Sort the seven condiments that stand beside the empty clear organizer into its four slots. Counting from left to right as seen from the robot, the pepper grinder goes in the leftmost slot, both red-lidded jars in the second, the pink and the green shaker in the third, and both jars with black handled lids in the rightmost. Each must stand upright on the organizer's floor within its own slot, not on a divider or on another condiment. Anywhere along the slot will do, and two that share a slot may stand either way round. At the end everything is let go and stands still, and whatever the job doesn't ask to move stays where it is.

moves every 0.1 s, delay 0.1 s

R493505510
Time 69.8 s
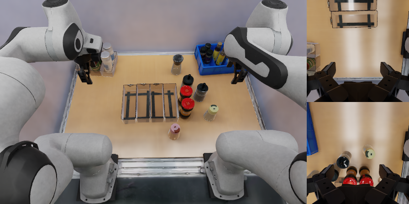C561 R586668376499600500501500400085e586582259 L433665374501600500500500400085e434580256

R486510520
R475519534
R470522541
R467523546
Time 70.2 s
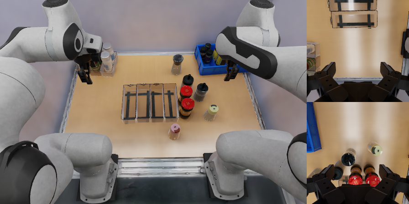C561 R579674385499600500501500400085e585579269 L433665374501600500500500400085e434580256

R467523547
R467523548
R466524548
R466524547
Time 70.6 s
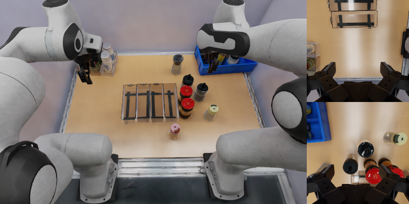C561 R566683403499600500501500400085e583575294 L433665374501600500500500400085e434580256

R467524547
R467524547500499499500
R467524548
R467525547
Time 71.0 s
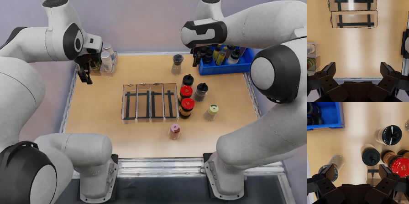C561 R552694422499600500502500400085e579579318 L433665374501600500500500400085e434580256

R469526546
R474526538
R478525531
R488519518
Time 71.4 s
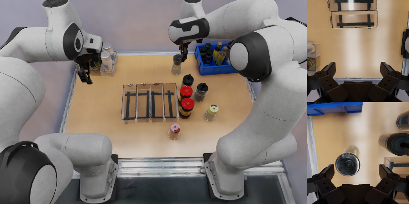C561 R541703437499600500502500400085e576588336 L433665374501600500500500400085e434580256

R494515511
R499508504
R499503502
hold
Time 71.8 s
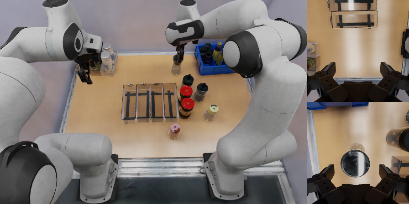C561 R537710442499600500502500400085e574593343 L433665374501600500500500400085e434580256

hold
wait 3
R500509501
R501517502
R501523503
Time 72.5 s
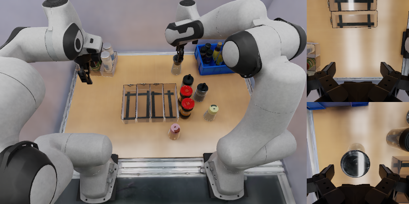C561 R537711442500600500502500400085e573593343 L433665374501600500500500400085e434580256

R500521502
R499512501
R499506501
R500502501500500500460
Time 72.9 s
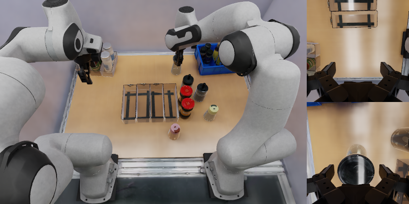C561 R537719443500600500502500400085e573596347 L433665374501600500500500400085e434580256

R501501500500500500460
R500501500500500500460
R500501500500500500460
R500500500500500500460
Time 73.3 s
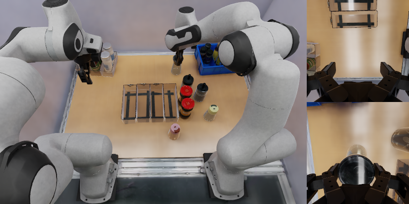C561 R538719443500600500502500400062e573596347 L433665374501600500500500400085e434580256

R500500500500500500460
R499487500500500500460
R498474500500500500460
R490463493500500500460
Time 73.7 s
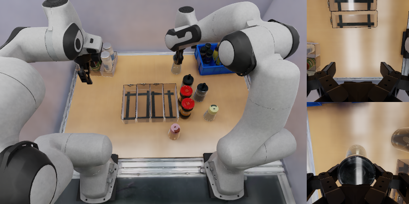C561 R537719443500600500502500400058e573596347 L433665374501600500500500400085e434580256

R482463485500500500460
R467473474500500500460
R458479469
R452486465
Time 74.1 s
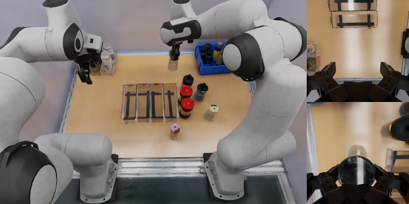C561 R530705438500600500502500400058e572590339 L433665374501600500500500400085e434580256

R452489465
R454492465
R453493466
R453492466
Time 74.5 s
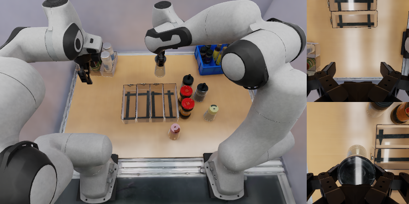C561 R507700422500600500502500400058e567587332 L433665374501600500500500400085e434580256

R453493466
R453493466
R453493466
R453494467
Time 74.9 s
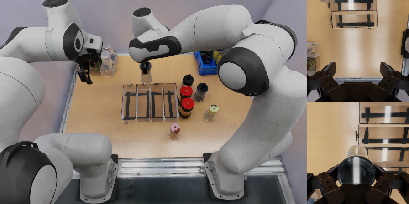C561 R487698408500600500502500400058e562587328 L433665374501600500500500400085e434580256

R454497469
R461502475
R467505479
R480508487
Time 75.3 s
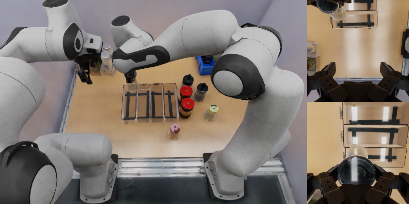C561 R471697396500600500502500400058e557588327 L433665374501600500500500400085e434580256

R488509493
R496506499
R499501501
R500498501
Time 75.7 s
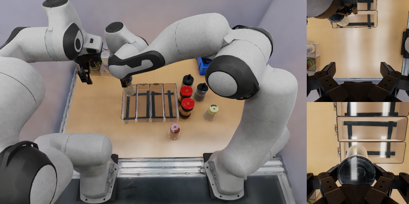C561 R465701392500600500502500400058e554590328 L433665374501600500500500400085e434580256

R500497501
hold
hold
hold
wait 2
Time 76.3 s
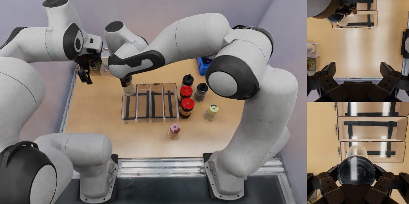C561 R465700392500600500502500400058e554590328 L433665374501600500500500400085e434580256

hold
R501505499
R502509499
R502520500
R500526502
R499521502
R498516501
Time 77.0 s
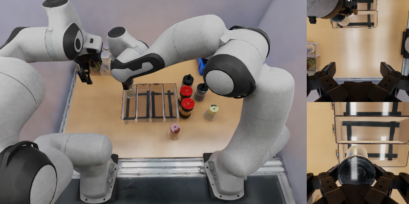C561 R466706392500600500502500400058e553591330 L433665374501600500500500400085e434580256

R499512500
R499516500
R499516501
R499511502
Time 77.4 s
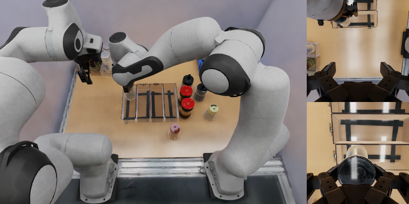C561 R466713392500600500502500400058e551593332 L433665374501600500500500400085e434580256

R499506501
R499507500
R499509500
R499510501
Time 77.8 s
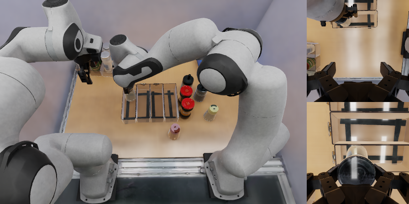C561 R466715392500600500502500400058e551594333 L433665374501600500500500400085e434580256

R499508501
R499504501
R499501501
hold
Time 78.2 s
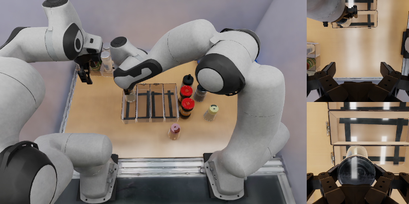C561 R466718392500600500502500400058e550595334 L433665374501600500500500400085e434580256

hold
hold
hold
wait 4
R500501500500500500528
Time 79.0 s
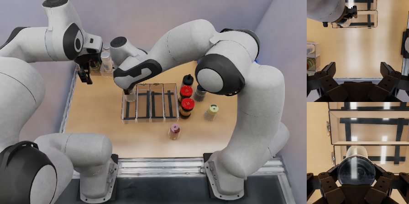C561 R466718392500600500502500400058e550595334 L433665374501600500500500400085e434580256

R500500500500500500528
R500497500500500500528
R500493500500500500521
R501485499500500500512
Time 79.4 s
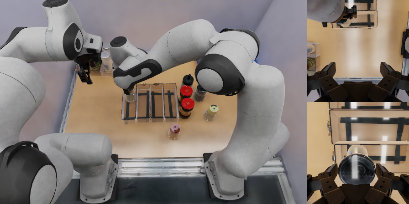C561 R465718393500600500502500400077e550595334 L433665374501600500500500400085e434580256

R502477498
R515481496
R528490495499501499500
R547497494499509498500
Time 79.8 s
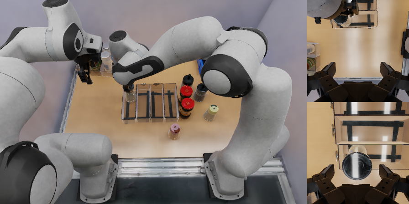C561 R468710392500600501501501400085e553591330 L433665374501600500500500400085e434580256

R554496493499517497500
R561492491499520497500
R561493490499520497500
R562495491499520496500
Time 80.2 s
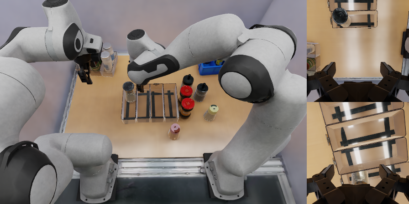C561 R491708390505600499477500403085e562584322 L433665374501600500500500400085e434580256

R561495491499520496500
R561495491498520496500
R562494491497520497500
R561496491497519497500
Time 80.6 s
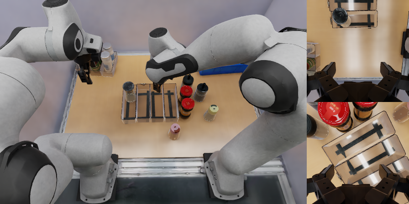C561 R513706388509599496452501412085e570579313 L433665374501600500500500400085e434580256

R559498491497519497500
R551502491498517497500
R543505493498514498500
R526509495499508499500
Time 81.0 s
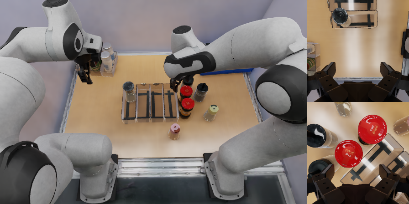C561 R539705385512599488428500430085e577576306 L433665374501600500500500400085e434580256

R515512496499503500500
R505508498
R503504499
hold
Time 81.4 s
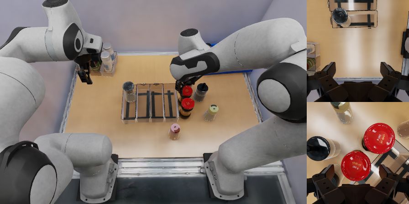C561 R544708384512598487425500434085e579576306 L433665374501600500500500400085e434580256

hold
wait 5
R500507500
R500515501
R500520502
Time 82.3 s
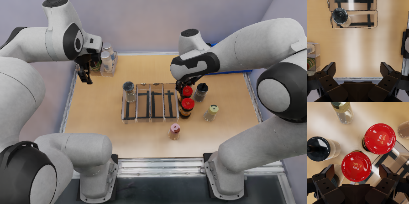C561 R545710384511598487425500434085e578576306 L433665374501600500500500400085e434580256

R500520502
R500512502
R500507501
R500503501501501500460
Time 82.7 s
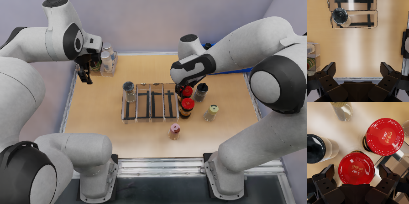C561 R545716384511598486425499434085e577577311 L433665374501600500500500400085e434580256

R500502501501501500460
R500502501500500499460
R500501501500500499460
R500501501500500499460
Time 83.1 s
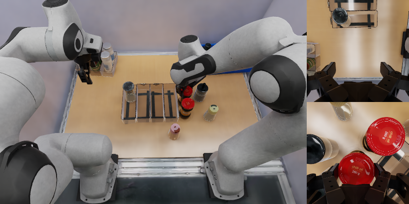C561 R545716384511598487425500434063e577577311 L433665374501600500500500400085e434580256

R500500501500500500460
R500488501500499500460
R500475501500498500460
R500454500500493500490
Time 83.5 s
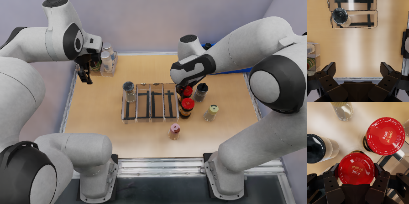C561 R545715384512598487425500434062e577577310 L433665374501600500500500400085e434580256

R500443499500488500490
R497441498500486500490
R495444500500486500490
R487457502499489500490
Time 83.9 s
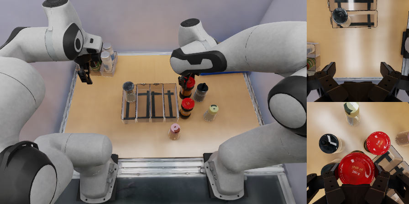C561 R545696385514598489435501424062e581575298 L433665374501600500500500400085e434580256

R481468503499491500490
R466487505499490500490
R457497506500489500490
R448507508500487500490
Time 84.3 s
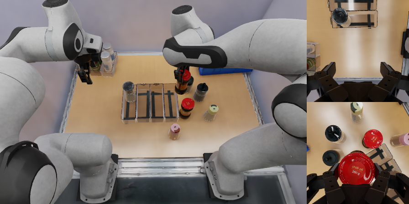C561 R537683386515598491448500414062e582575295 L433665374501600500500500400085e434580256

R445511511500485500490
R444513512500485500490
R443513512500485500490
R444511511500485500490
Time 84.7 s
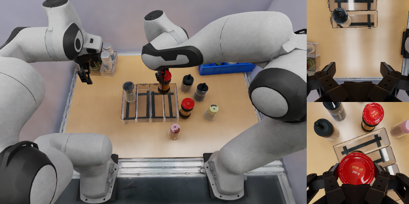C561 R512690389517598495470500405062e572578309 L433665374501600500500500400085e434580256

R446510511500486500490
R454510510500488500490
R462509508500489500490
R476507505500494500490
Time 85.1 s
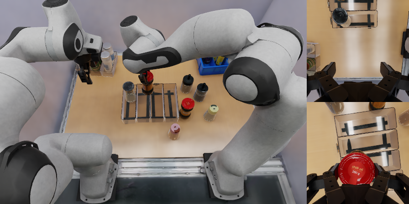C561 R491696393517599498489500401062e562583321 L433665374501600500500500400085e434580256

R484505504
R494501502
R498498501
R500495500
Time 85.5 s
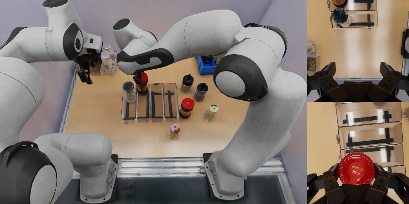C561 R485699394517599498493499400062e558587326 L433665374501600500500500400085e434580256

R500495500
R500495500
R500496500
R500496500
hold
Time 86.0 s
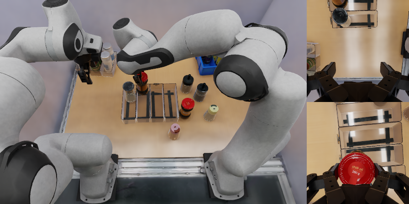C561 R485698394517599498493500400062e558586325 L433665374501600500500500400085e434580256

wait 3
R501505500
R502509500
R501521500
R500527501
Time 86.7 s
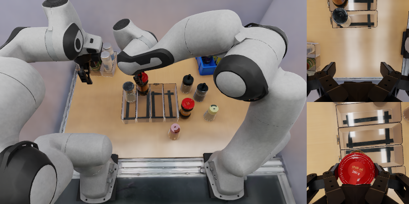C561 R486700394517598498493500400062e558587326 L433665374501600500500500400085e434580256

R499521501
R499515501
R499511501
R500515500
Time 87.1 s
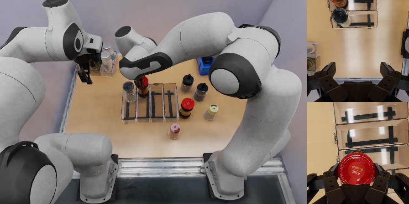C561 R486708394517598498493500400062e556589329 L433665374501600500500500400085e434580256

R500516500
R500511501
R499506501
R499507500
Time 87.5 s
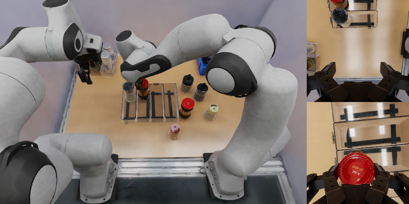C561 R486712394517598498493500400062e555590330 L433665374501600500500500400085e434580256

R499509500
R500509500
R500508501
R500504501
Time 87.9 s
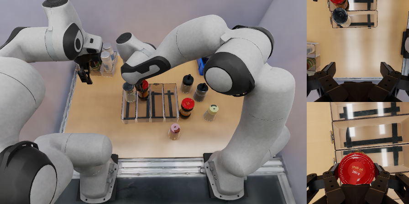C561 R486715394517598498493500400062e554591331 L433665374501600500500500400085e434580256

R499502500
hold
hold
hold
hold
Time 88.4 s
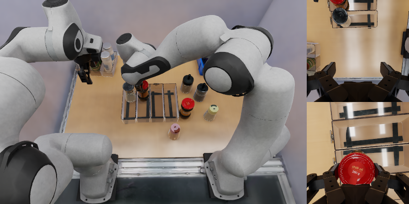C561 R485716394517598498493500400062e554591331 L433665374501600500500500400085e434580256

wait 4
R500501500500499500523
R500501500500499500523
R500498500500500500523
R501494500500500500517
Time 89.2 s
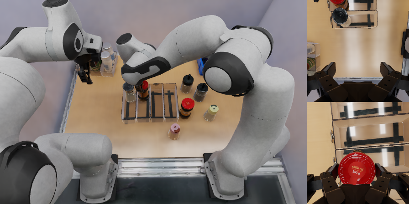C561 R485716394517599499493500400068e554591331 L433665374501600500500500400085e434580256

R501479499500500499508
R502467498
R509462493
R517465489
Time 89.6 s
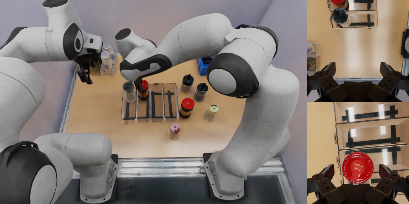C561 R486710395518598499493501400085e556589329 L433665374501600500500500400085e434580256

R536478481
R548484475
R557494470
R557500469
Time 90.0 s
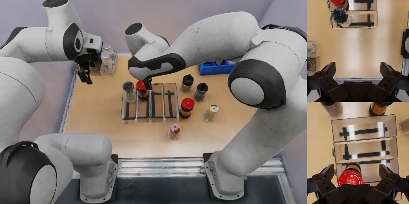C561 R501699387518598499493500400085e566581316 L433665374501600500500500400085e434580256

R557505469
R558506470
R557506471
R556508471
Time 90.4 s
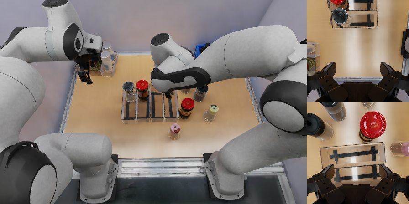C561 R524701375518598499493500400085e577576299 L433665374501600500500500400085e434580256

R548511474
R541513478
R525513487
R515513493
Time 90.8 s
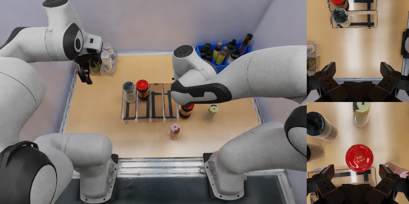C561 R543706366518598499493500400085e584575286 L433665374501600500500500400085e434580256

R505507498
R502503499
hold
hold
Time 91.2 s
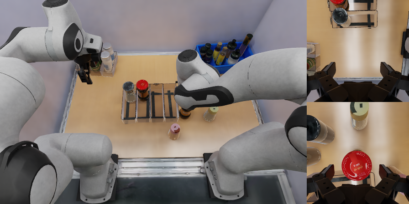C561 R545709365517598499493500400085e584575286 L433665374501600500500500400085e434580256

R501506500
R501514500
R501519500
R500519500
R500511501
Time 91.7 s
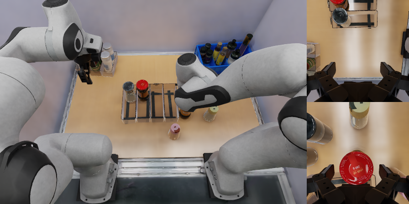C561 R545714365517598499493500400085e582575291 L433665374501600500500500400085e434580256

R500506500
R501502500500500500460
R501501500500500500460
R501501499500500500460
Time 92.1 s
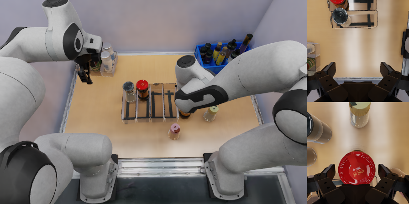C561 R545716365517598499493500400077e581575293 L433665374501600500500500400085e434580256

R500501499500500500460
R500500499500500500460
R500500500500500500460
R500488500500500500460
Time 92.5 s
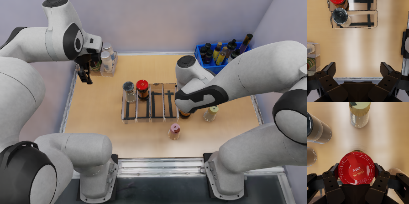C561 R545716365517598499493500400062e581575292 L433665374501600500500500400085e434580256

R500475500500500500460
R500455500
R499443500500498500490
R498441499
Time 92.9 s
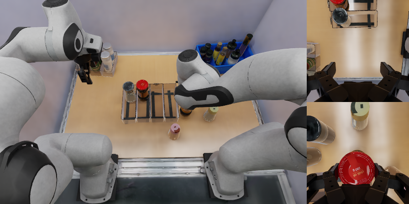C561 R545708365517598499493500400062e584575286 L433665374501600500500500400085e434580256

R497444499
R488457500499498500490
R480467500
R466485500
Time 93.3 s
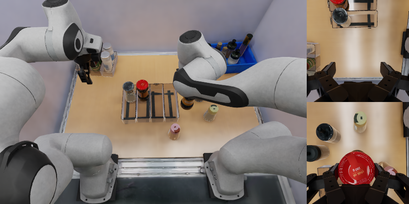C561 R542686365517599500496500400062e591577273 L433665374501600500500500400085e434580256

R458495500500499500490
R447506501
R443511502500499500490
R441512503499498500490
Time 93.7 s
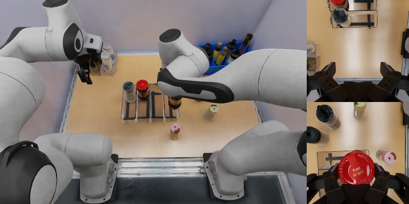C561 R528685365517599500498500400062e587576279 L433665374501600500500500400085e434580256

R441512503
R444511504500499500490
R445511503501499499490
R453510503
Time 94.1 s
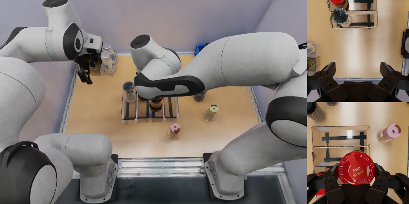C561 R504692365517599499500499400062e575575296 L433665374501600500500500400085e434580256

R460509503501499499490
R476506503
R484505502
R494501501
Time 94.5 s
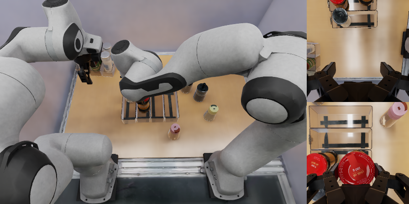C561 R487698365517598500501500400062e565579309 L433665374501600500500500400085e434580256

R497498502
R500496501
R500496501
R500496501
R500496501
R500496501
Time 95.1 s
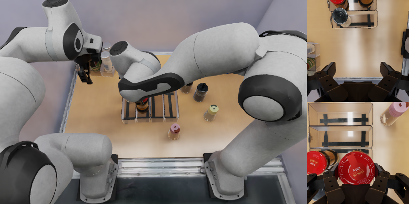C561 R486699366517598500501500400062e564579310 L433665374501600500500500400085e434580256

R501498500
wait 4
R500504500
R500509500
R499520500
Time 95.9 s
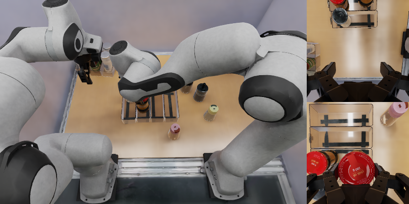C561 R486698366518598501501500400062e564579311 L433665374501600500500500400085e434580256

R498527501
R498521501
R499515501
R499511501
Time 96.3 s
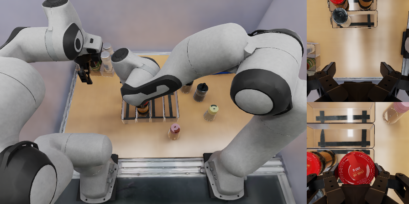C561 R486707366518598500501500400062e562581315 L433665374501600500500500400085e434580256

R500515500
R499516500
R499511500
R499506500
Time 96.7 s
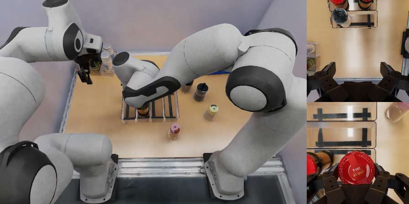C561 R486712366518598500501500400062e560582317 L433665374501600500500500400085e434580256

R499507500
R500509500
R499510500
R499508500
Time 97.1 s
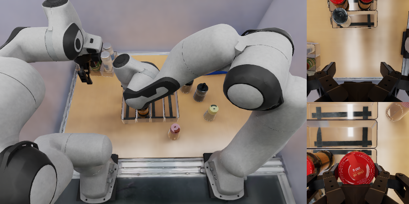C561 R486715366518598500501500400062e559583318 L433665374501600500500500400085e434580256

R499504500
hold
hold
hold
R499501500500500501523
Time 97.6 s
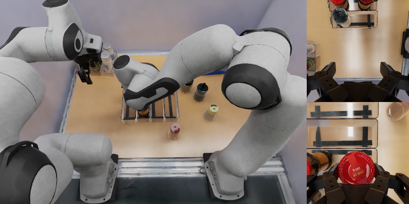C561 R486716366518598501501500400062e559584319 L433665374501600500500500400085e434580256

R499501500500500501523
R500497500499500500523
R501494499499500500517
R501483499499500500508
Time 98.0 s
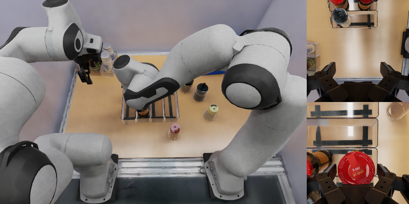C561 R486715366517598501501500400081e559583318 L433665374501600500500500400085e434580256

R501474499
R506467495
R509466492500499499500
R521476483500499497500
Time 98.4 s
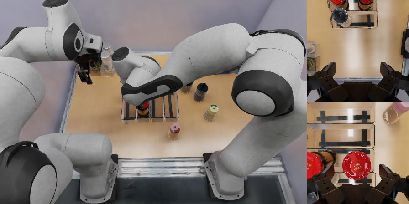C561 R487704365518598501501500400085e563580312 L433665374501600500500500400085e434580256

R528485477499500496500
R539499470499500496495
R543506467500500496495
R547515464500500495489
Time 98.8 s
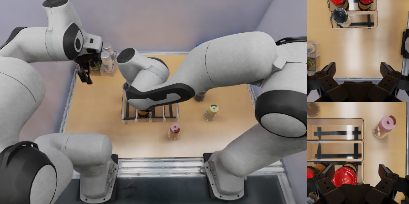C561 R497698358523597500502500400083e569577302 L433665374501600500500500400085e434580256

R544518464500500496492
R542520467500500496494
R542521468500500496500
R535521472500500496500
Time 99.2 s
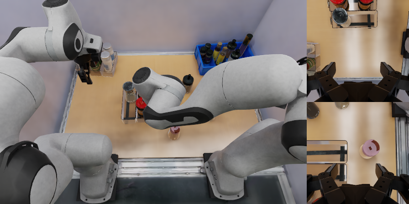C561 R518706342531595500502500400072e578575288 L433665374501600500500500400085e434580256

R527521477
R515518487500500499500
R510516492
R503509498
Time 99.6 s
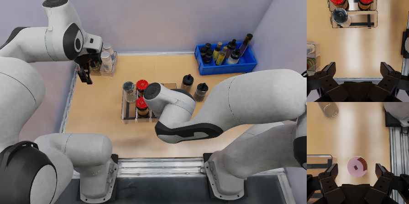C561 R528714334534594500502500400072e580575283 L433665374501600500500500400085e434580256

R501504500
hold
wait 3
R500508500
R500516500
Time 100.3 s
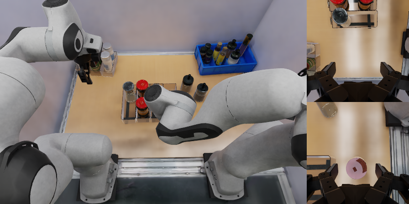C561 R528715334534594500502500400072e579575285 L433665374501600500500500400085e434580256

R500522500
R500522501
R499513501
R499508500
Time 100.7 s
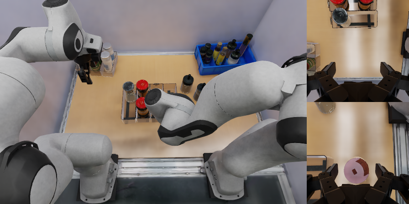C561 R528722334534594500502499400072e575575291 L433665374501600500500500400085e434580256

R499503500501500500460
R499502500501500500460
R500502500500500500460
R500502500500500500460
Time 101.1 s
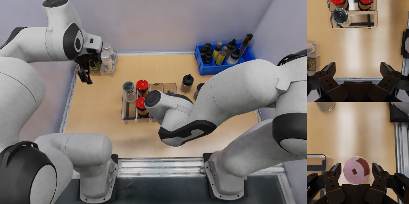C561 R528724334534594501502500400055e573576292 L433665374501600500500500400085e434580256

R500501500500500500460
R500501499500500500460
R500490499499501500460
R500478499499500500460
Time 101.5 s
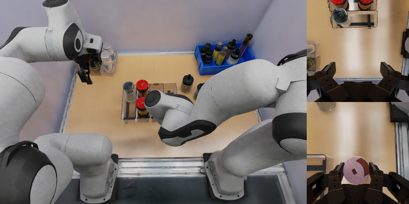C561 R528723334534594501502500400046e573576293 L433665374501600500500500400085e434580256

R497460504
R494450507
R489455514
R486463520
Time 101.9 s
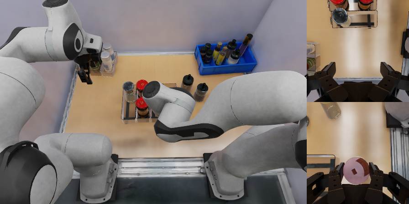C561 R527709336534594501502501400046e581576282 L433665374501600500500500400085e434580256

R479477531
R474484539
R469495545
R468500546
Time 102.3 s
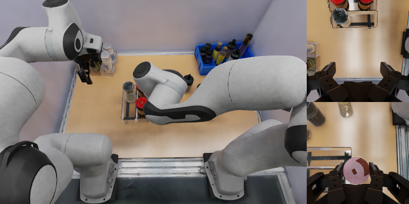C561 R518700349534594501502500400046e577576288 L433665374501600500500500400085e434580256

R473505539
R477507532
R487509519
R492510512
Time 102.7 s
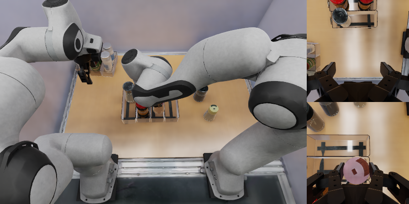C561 R507703364534594500502499400046e568578306 L433665374501600500500500400085e434580256

R497506504
R498500502
R499496501
R500496500
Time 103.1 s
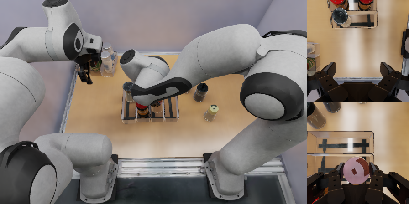C561 R506706366534594500502499400046e566579310 L433665374501600500500500400085e434580256

R501497499
R501497499
R500498500
hold
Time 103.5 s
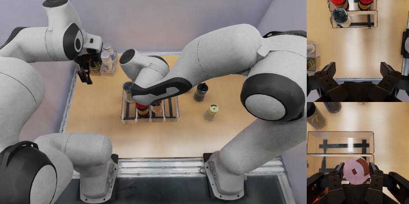C561 R506705366534594500502500400046e566579310 L433665374501600500500500400085e434580256

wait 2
R500504500
R501509500
R500520500
R500527501
R499520501
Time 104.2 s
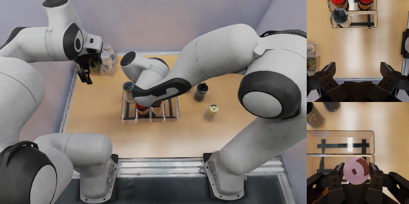C561 R506710366535594500502499400046e565580312 L433665374501600500500500400085e434580256

R499515501
R499512502
R499516500
R500516501
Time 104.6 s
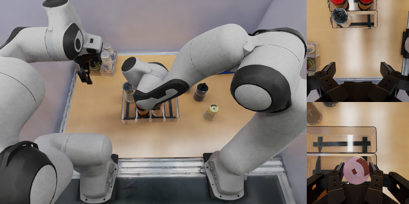C561 R506717366535594500502499400046e563581316 L433665374501600500500500400085e434580256

R499510502
R499506501
R499507500
R499508501
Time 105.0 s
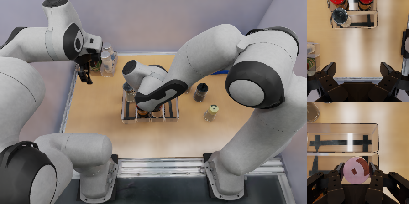C561 R506720366535594500502499400046e562583319 L433665374501600500500500400085e434580256

R500509501
R499508501
R499504500
R499503501
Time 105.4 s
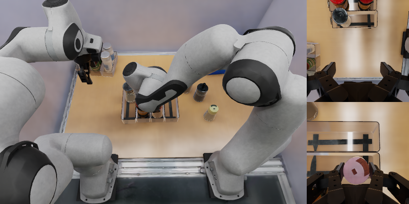C561 R506723366535594500502499400046e561584321 L433665374501600500500500400085e434580256

R499503501
R499503501
R499503501
R499503501
R499503500
R499503500
R499503500
R499503501
R499503501
R499503500
R499503500
R499503500
R499503500500501501526
R499503500500501501526
R499499500500500501526
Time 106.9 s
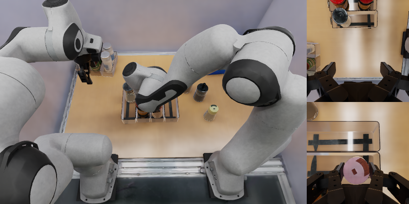C561 R506723366534594500502500400049e561584321 L433665374501600500500500400085e434580256

R501494500500500500520
R501482500501500500511
R501475499
R513479497
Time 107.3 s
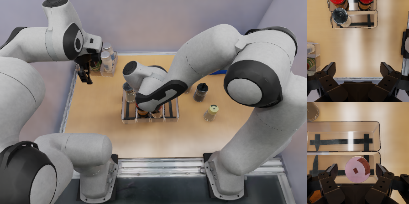C561 R506722366534594501501500400073e561583320 L433665374501600500500500400085e434580256

R524487497
R542495495499508500500
R550494495500515500500
R557492495500518500500
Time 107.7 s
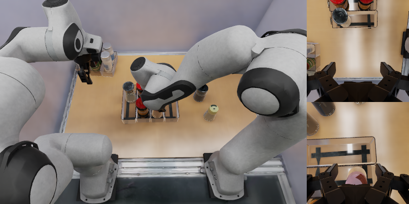C561 R518716365535594498494500400072e567579311 L433665374501600500500500400085e434580256

R558492494500518501500
R558493493500518501500
R558494494500518501500
R557494494500518500500
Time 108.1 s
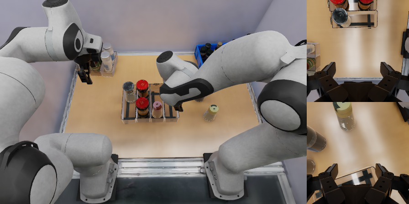C561 R542713364533594488467500406072e576576300 L433665374501600500500500400085e434580256

R557494494500518500500
R557495494500518500500
R556497494501518501500
R548502494500516501500
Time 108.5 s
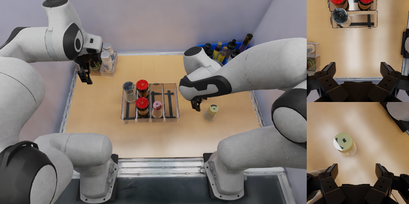C561 R565712362528594480442500418072e582575291 L433665374501600500500500400085e434580256

R540505496500512500500
R524508498500507500500
R514510499501503500500
R504507499
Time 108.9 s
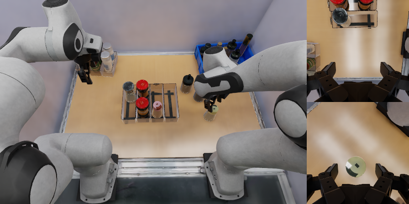C561 R579713360524594476431500428072e584575289 L433665374501600500500500400085e434580256

R502502500
R501498501
hold
hold
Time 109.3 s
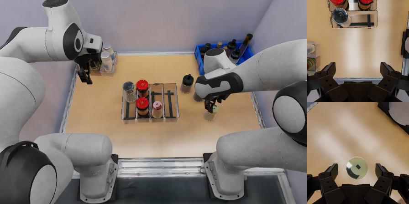C561 R580716360524594476430500428072e583575291 L433665374501600500500500400085e434580256

hold
R500507500
R499515500
R499522500
R500521500
R500513501
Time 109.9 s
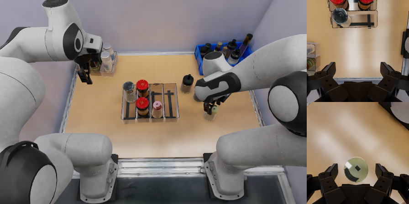C561 R580721360524594476430500428072e583575296 L433665374501600500500500400085e434580256

R500507501
R499503501500500500460
R500502500500500500460
R499502501500500500460
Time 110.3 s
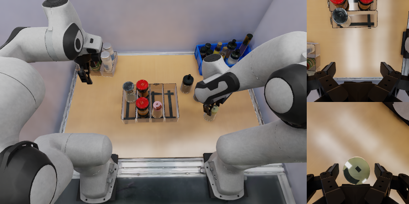C561 R580724360524594476430500428064e582575300 L433665374501600500500500400085e434580256

R499501501500500500460
R499501501500500500460
R500501500500500500460
R499487500500499500460
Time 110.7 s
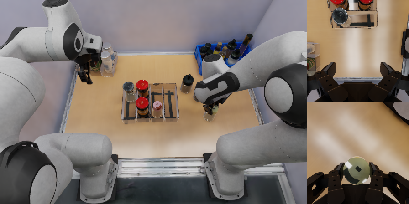C561 R580724360524594476431500428046e582575299 L433665374501600500500500400085e434580256

R498474501500498500460
R487462506500493500490
R476461510500489500490
R458472516499487500490
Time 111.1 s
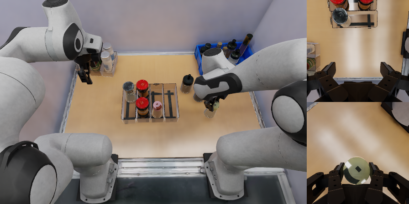C561 R577714362526594479436500423046e583575291 L433665374501600500500500400085e434580256

R449478522499486500490
R443485526499485500490
R443489526499484500490
R444492526499484500490
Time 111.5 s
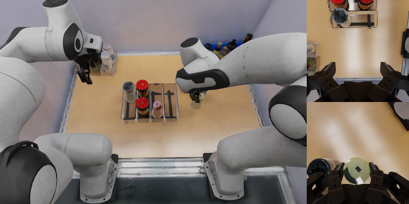C561 R559706370530594484452501412046e580575293 L433665374501600500500500400085e434580256

R444492527500485500490
R443492527500485499490
R444492527500484499490
R444493526499484499490
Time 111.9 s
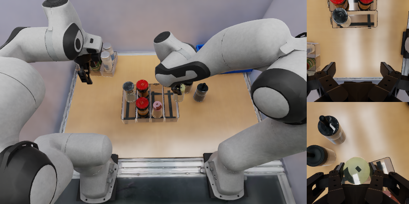C561 R533703382533594492476501403046e573577308 L433665374501600500500500400085e434580256

R444494527499485500490
R452498524500487499490
R460502521500489499490
R475506512500493499490
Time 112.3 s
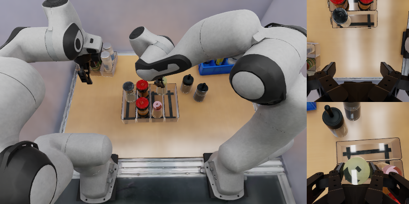C561 R511703392534594499497500400046e566582321 L433665374501600500500500400085e434580256

R485508507500497500490
R496504503
hold
R499496500
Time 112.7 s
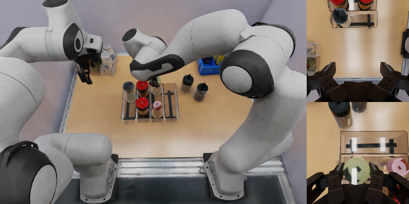C561 R506706394534594500502500400046e562586327 L433665374501600500500500400085e434580256

R500497500
R501497499
R501498500
hold
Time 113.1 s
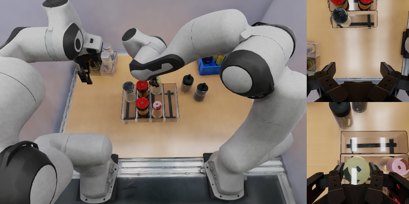C561 R506706395534594501502500400046e562586327 L433665374501600500500500400085e434580256

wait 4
R500504500
R500509500
R500520500
R499527501
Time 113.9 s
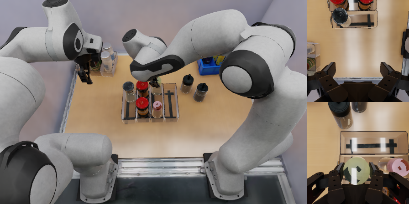C561 R506708394534594501502500400046e562586327 L433665374501600500500500400085e434580256

R499520501
R499515501
R499511501
R499515500
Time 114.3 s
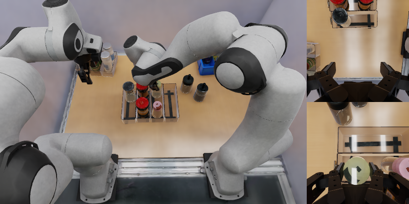C561 R506715394534594501502500400046e561588330 L433665374501600500500500400085e434580256

R500515501
R500510502
R500506501
R499507500
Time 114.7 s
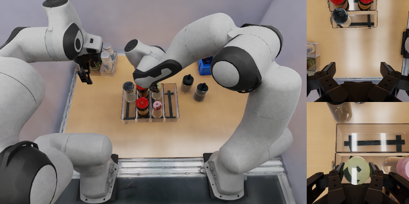C561 R506720394534594501502500400046e559590333 L433665374501600500500500400085e434580256

R499509500
R499509501
R499508501
R499504501
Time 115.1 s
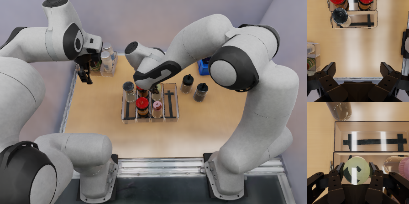C561 R506723394534594501502500400046e559591334 L433665374501600500500500400085e434580256

hold
hold
hold
R499501500500500500526
R500501500500500500526
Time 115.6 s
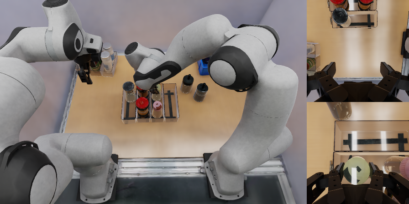C561 R506723394534594501502500400046e558591334 L433665374501600500500500400085e434580256

R500498500500500500526
R500493500500500500519
R500481500500500500511
R501472499
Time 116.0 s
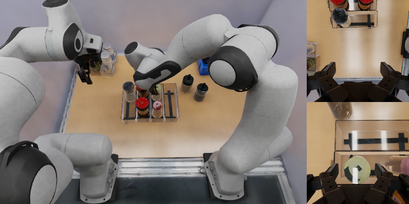C561 R505722395534594501502501400071e559591334 L433665374501600500500500400085e434580256

R509466500
R517467502499500499500
R535473507499500496500
R545476510499500494500
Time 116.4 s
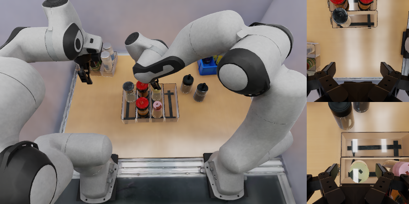C561 R510710396535593501501501400072e563586328 L433665374501600500500500400085e434580256

R554483513499500494511
R555486515500500495511
R556491514500499494510
R554493513500499494500
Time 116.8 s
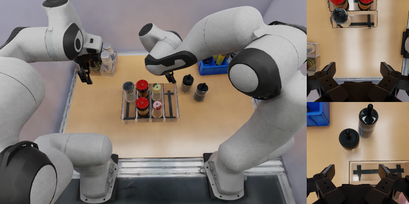C561 R531703403543590501501500400083e568583324 L433665374501600500500500400085e434580256

R546498511500500495500
R540501510500500496500
R525507505
R515511502
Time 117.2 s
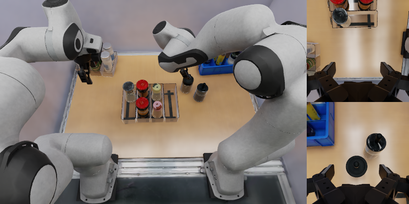C561 R549703408550587501501500400085e571582323 L433665374501600500500500400085e434580256

R505507500
R502502500
R500498500
R500498499
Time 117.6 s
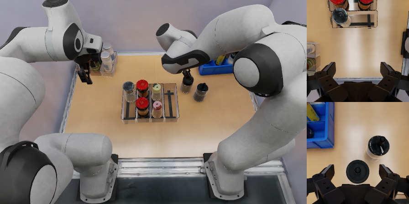C561 R552705408550587501501500400085e572582324 L433665374501600500500500400085e434580256

R501499498
R501499498
R501499498
hold
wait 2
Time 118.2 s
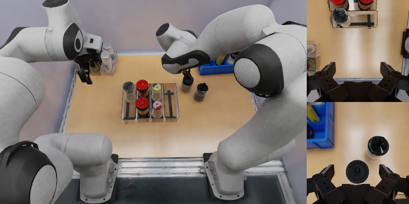C561 R552705408550587501501500400085e572582324 L433665374501600500500500400085e434580256

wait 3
R499512500
R499524499
R499541500
R500547502
R501542503
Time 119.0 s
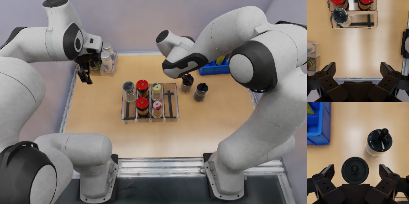C561 R552716407549587500501499400085e571585329 L433665374501600500500500400085e434580256

R500534503
R499520503
R499512503
R500504503501500499460
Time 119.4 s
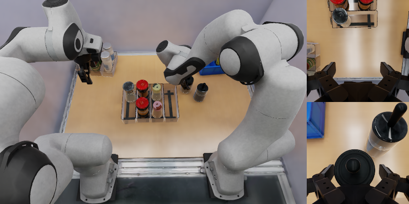C561 R552728407549587500501499400085e568590337 L433665374501600500500500400085e434580256

R500502502501500499460
R499502501500500499460
R500502501500500500460
R500501502500500500460
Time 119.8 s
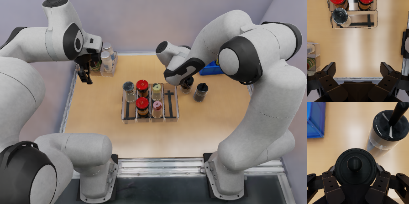C561 R552729407550587501501500400062e568590338 L433665374501600500500500400085e434580256

R500501502500500500460
R499490501500500500460
R499478500500500500460
R498459499
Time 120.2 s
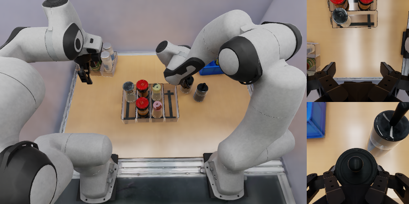C561 R552729408550587501501500400061e568590338 L433665374501600500500500400085e434580256

R497448497
R492451493
R487457490
R480472487
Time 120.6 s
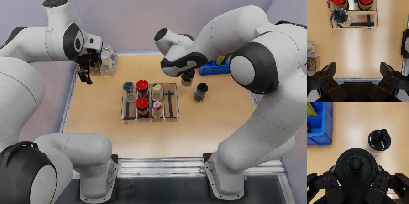C561 R550711408550587501501500400061e571584327 L433665374501600500500500400085e434580256

R475481486
R469498483
R464508481
R464514482
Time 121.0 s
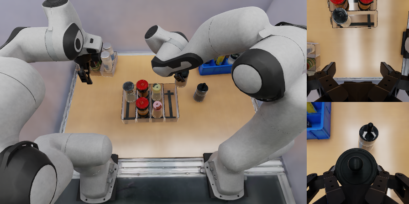C561 R538704401549587501502500400061e569582322 L433665374501600500500500400085e434580256

R468514485
R480510491
R487509494
R495504498
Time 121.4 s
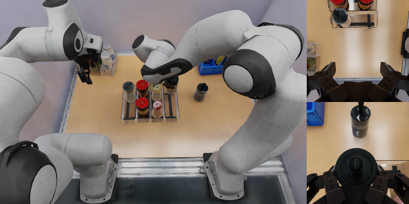C561 R526710395550587501502500400061e564585326 L433665374501600500500500400085e434580256

hold
R500497501
R501497500
R501498500
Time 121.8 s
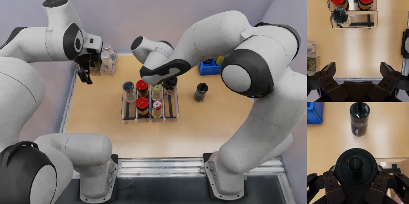C561 R525710395550587500501500400061e564585327 L433665374501600500500500400085e434580256

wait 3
R500505499
R500509500
R500520500
R499526501
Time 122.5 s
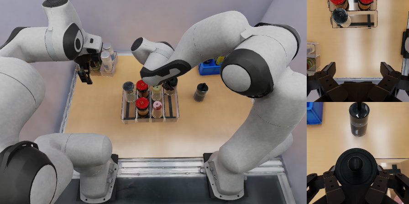C561 R526712394550587501501500400061e563586327 L433665374501600500500500400085e434580256

R500521501
R499516502
R499512502
R499515501
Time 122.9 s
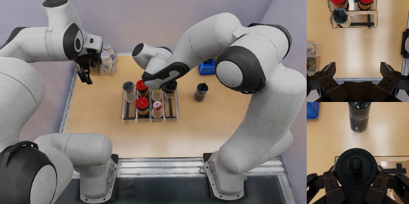C561 R526719394550587500501500400061e562588331 L433665374501600500500500400085e434580256

R499515501
R499510502
R498506501
R499507501
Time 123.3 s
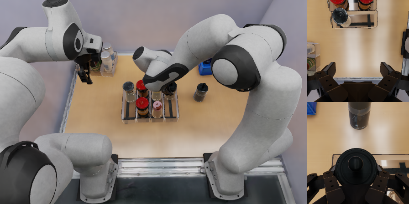C561 R526725394550587500501500400061e560590334 L433665374501600500500500400085e434580256

R499508501
R499509502
R499508501
R499504501
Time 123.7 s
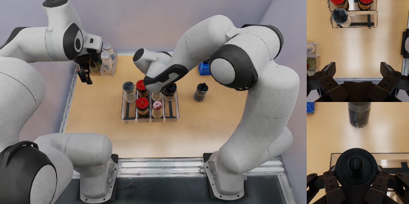C561 R526727394550587500501500400061e560591335 L433665374501600500500500400085e434580256

R499502501
hold
hold
hold
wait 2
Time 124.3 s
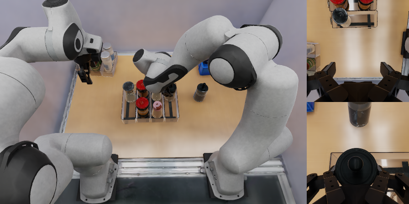C561 R526728394550587501501500400061e559592335 L433665374501600500500500400085e434580256

hold
hold
R500500500500500500524
R500500500500500500524
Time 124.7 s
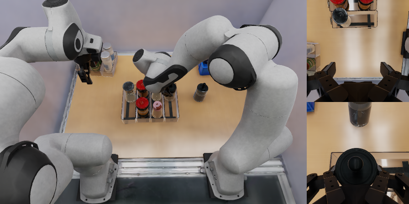C561 R526728394550587501501500400061e559592335 L433665374501600500500500400085e434580256

R500497500500500500524
R500493500500500500518
R500482499500500500509
R501473498
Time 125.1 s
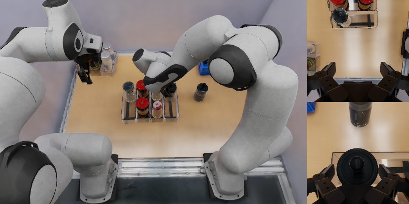C561 R525727395550587501501500400085e560591334 L433665374501600500500500400085e434580256

R507464498
R514462497
R530465497
R541468496
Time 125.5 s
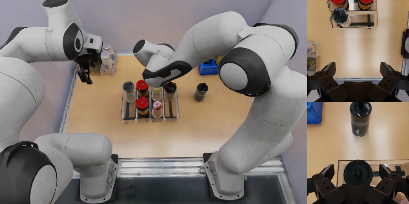C561 R528715395550587501501501400085e563586328 L433665374501600500500500400085e434580256

R553477495
R555483495
R556490495
R555492496
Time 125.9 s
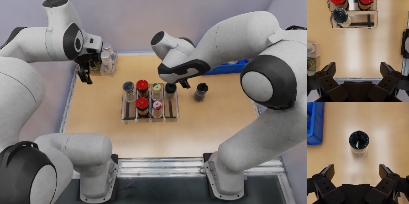C561 R547704394550587500501500400085e572579315 L433665374501600500500500400085e434580256

R547497497
R540501497
R525508497
R515511498
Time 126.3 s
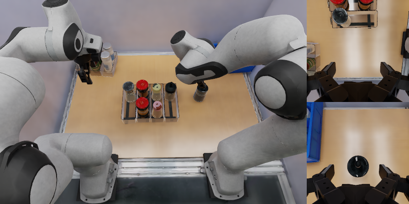C561 R568703393550587500501500400085e578576307 L433665374501600500500500400085e434580256

R505507498
R502502499
hold
hold
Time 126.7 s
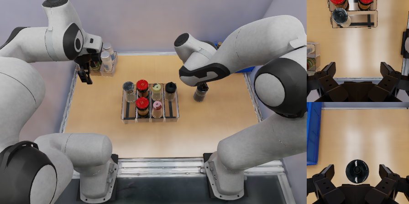C561 R570705393550587501501500400085e578577309 L433665374501600500500500400085e434580256

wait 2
R500512499
R500524498
R499541499
R500548501
R500543502
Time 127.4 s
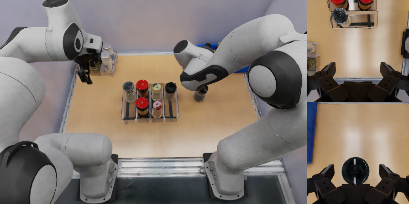C561 R570716392550587501502500400085e577578315 L433665374501600500500500400085e434580256

R500535503
R499520503
R499512502
R499504501500500500460
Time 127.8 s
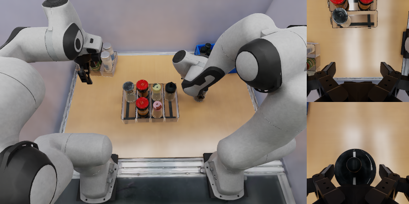C561 R570728392550587501501500400085e575582326 L433665374501600500500500400085e434580256

R500502501500500500460
R500501501500500500460
R500502501500500500460
R499501501500500500460
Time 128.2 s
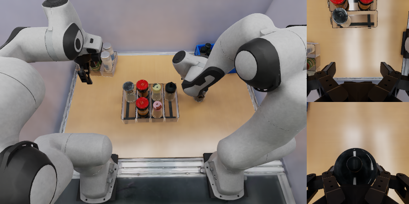C561 R570729393550587501501500400064e575583327 L433665374501600500500500400085e434580256

R499501500500500500460
R499489500500500500460
R499476500500500500460
R492462495
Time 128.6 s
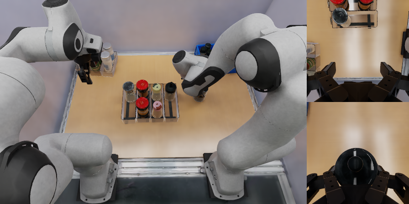C561 R570728393550587501502500400061e575583326 L433665374501600500500500400085e434580256

R485458489
R470468479
R461475474
R452485469
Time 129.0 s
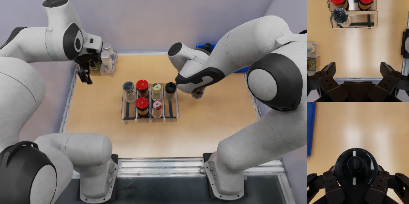C561 R562713388550587501502500400061e576578312 L433665374501600500500500400085e434580256

R450489468
R449494469
R450496470
R456499474
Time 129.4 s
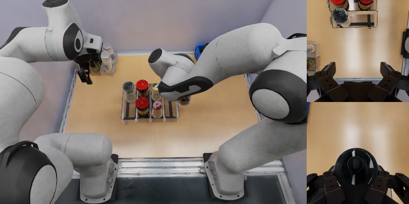C561 R541709375549587502502500400061e572577307 L433665374501600500500500400085e434580256

R462501478
R475503486
R483504490
R493502495
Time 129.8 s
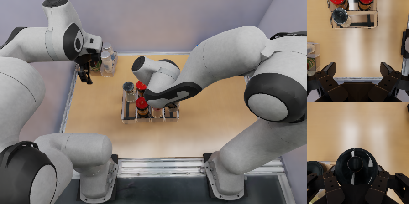C561 R527710367550587501502500400061e568578309 L433665374501600500500500400085e434580256

R498500498
R500498500
hold
hold
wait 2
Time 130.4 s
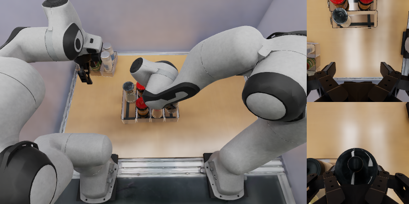C561 R526710366550587501502500400061e568578310 L433665374501600500500500400085e434580256

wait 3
R499504500
R499509500
R499521500
R499528501
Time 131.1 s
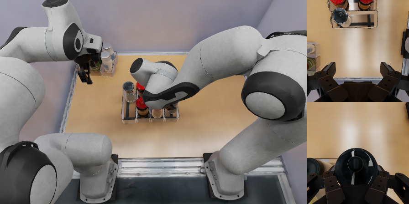C561 R526712366550587501502500400061e567579311 L433665374501600500500500400085e434580256

R500521502
R500515502
R499511502
R499516500
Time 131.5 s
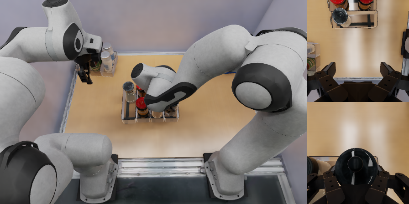C561 R526719366550587500502500400061e564581316 L433665374501600500500500400085e434580256

R500516500
R500511501
R499506501
R499507501
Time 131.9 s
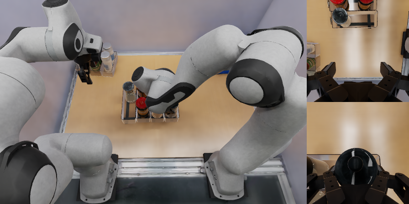C561 R526724366550587500502500400061e563583320 L433665374501600500500500400085e434580256

R499509501
R499510501
R499509501
R499505501
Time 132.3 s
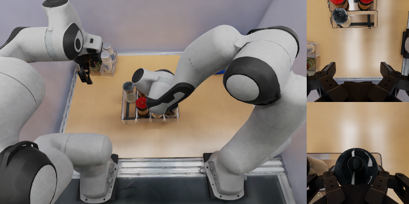C561 R526727366550587500502500400061e562584322 L433665374501600500500500400085e434580256

R499502501
hold
hold
hold
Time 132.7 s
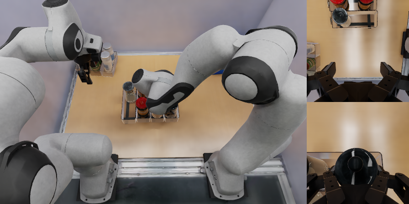C561 R526728366550587501502500400061e562584322 L433665374501600500500500400085e434580256

hold
hold
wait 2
R500500500500500500524
R500500500500500500524
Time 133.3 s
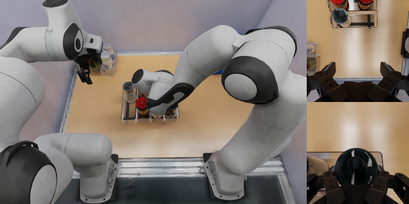C561 R526728366550587501502500400061e561584322 L433665374501600500500500400085e434580256

R500496500500500500524
R500493500500500500518
R501481499500500500509
R501472498
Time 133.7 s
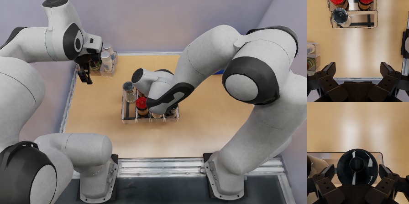C561 R526726367550587501502500400085e562583320 L433665374501600500500500400085e434580256

R502457500
R504450503
R508450511
R511455518
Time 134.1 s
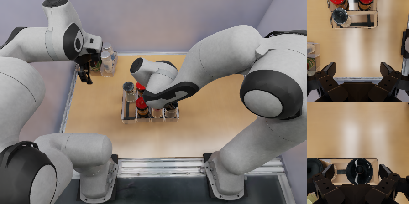C561 R526712367550587502502501400085e567579311 L433665374501600500500500400085e434580256

R516470529
R520480535
R521489538
R519493537
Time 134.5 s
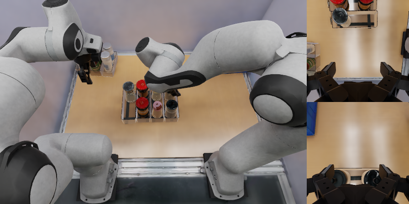C561 R533696380549587501501501400085e572577306 L433665374501600500500500400085e434580256

R513496528
R510497520
R504498507
hold
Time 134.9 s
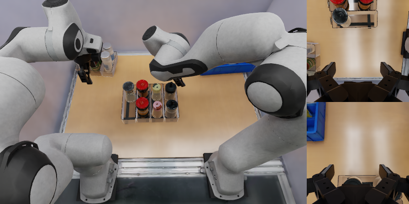C561 R538694391550587501501501400085e572578310 L433665374501600500500500400085e434580256

hold
hold
hold
hold
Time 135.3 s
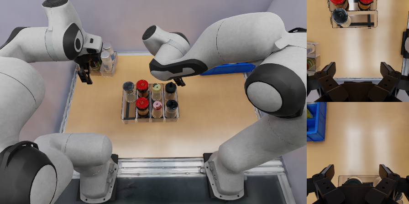C561 R538694391550587501502500400085e572578311 L433665374501600500500500400085e434580256

hold
hold
hold
hold
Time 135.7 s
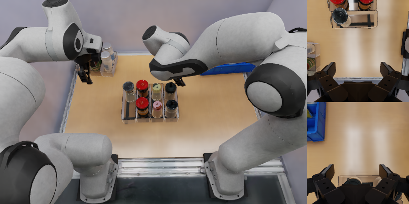C561 R538694391550587501502500400085e572578311 L433665374501600500500500400085e434580256

hold
hold
hold
hold
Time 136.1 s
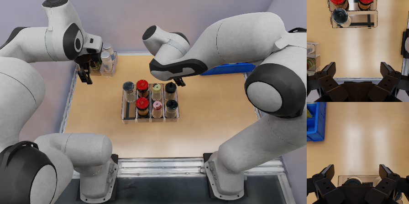C561 R538694391550587501502500400085e572578311 L433665374501600500500500400085e434580256

hold
hold
hold
hold
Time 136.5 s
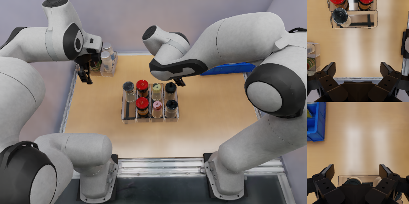C561 R538694391550587501502500400085e572578311 L433665374501600500500500400085e434580256

done
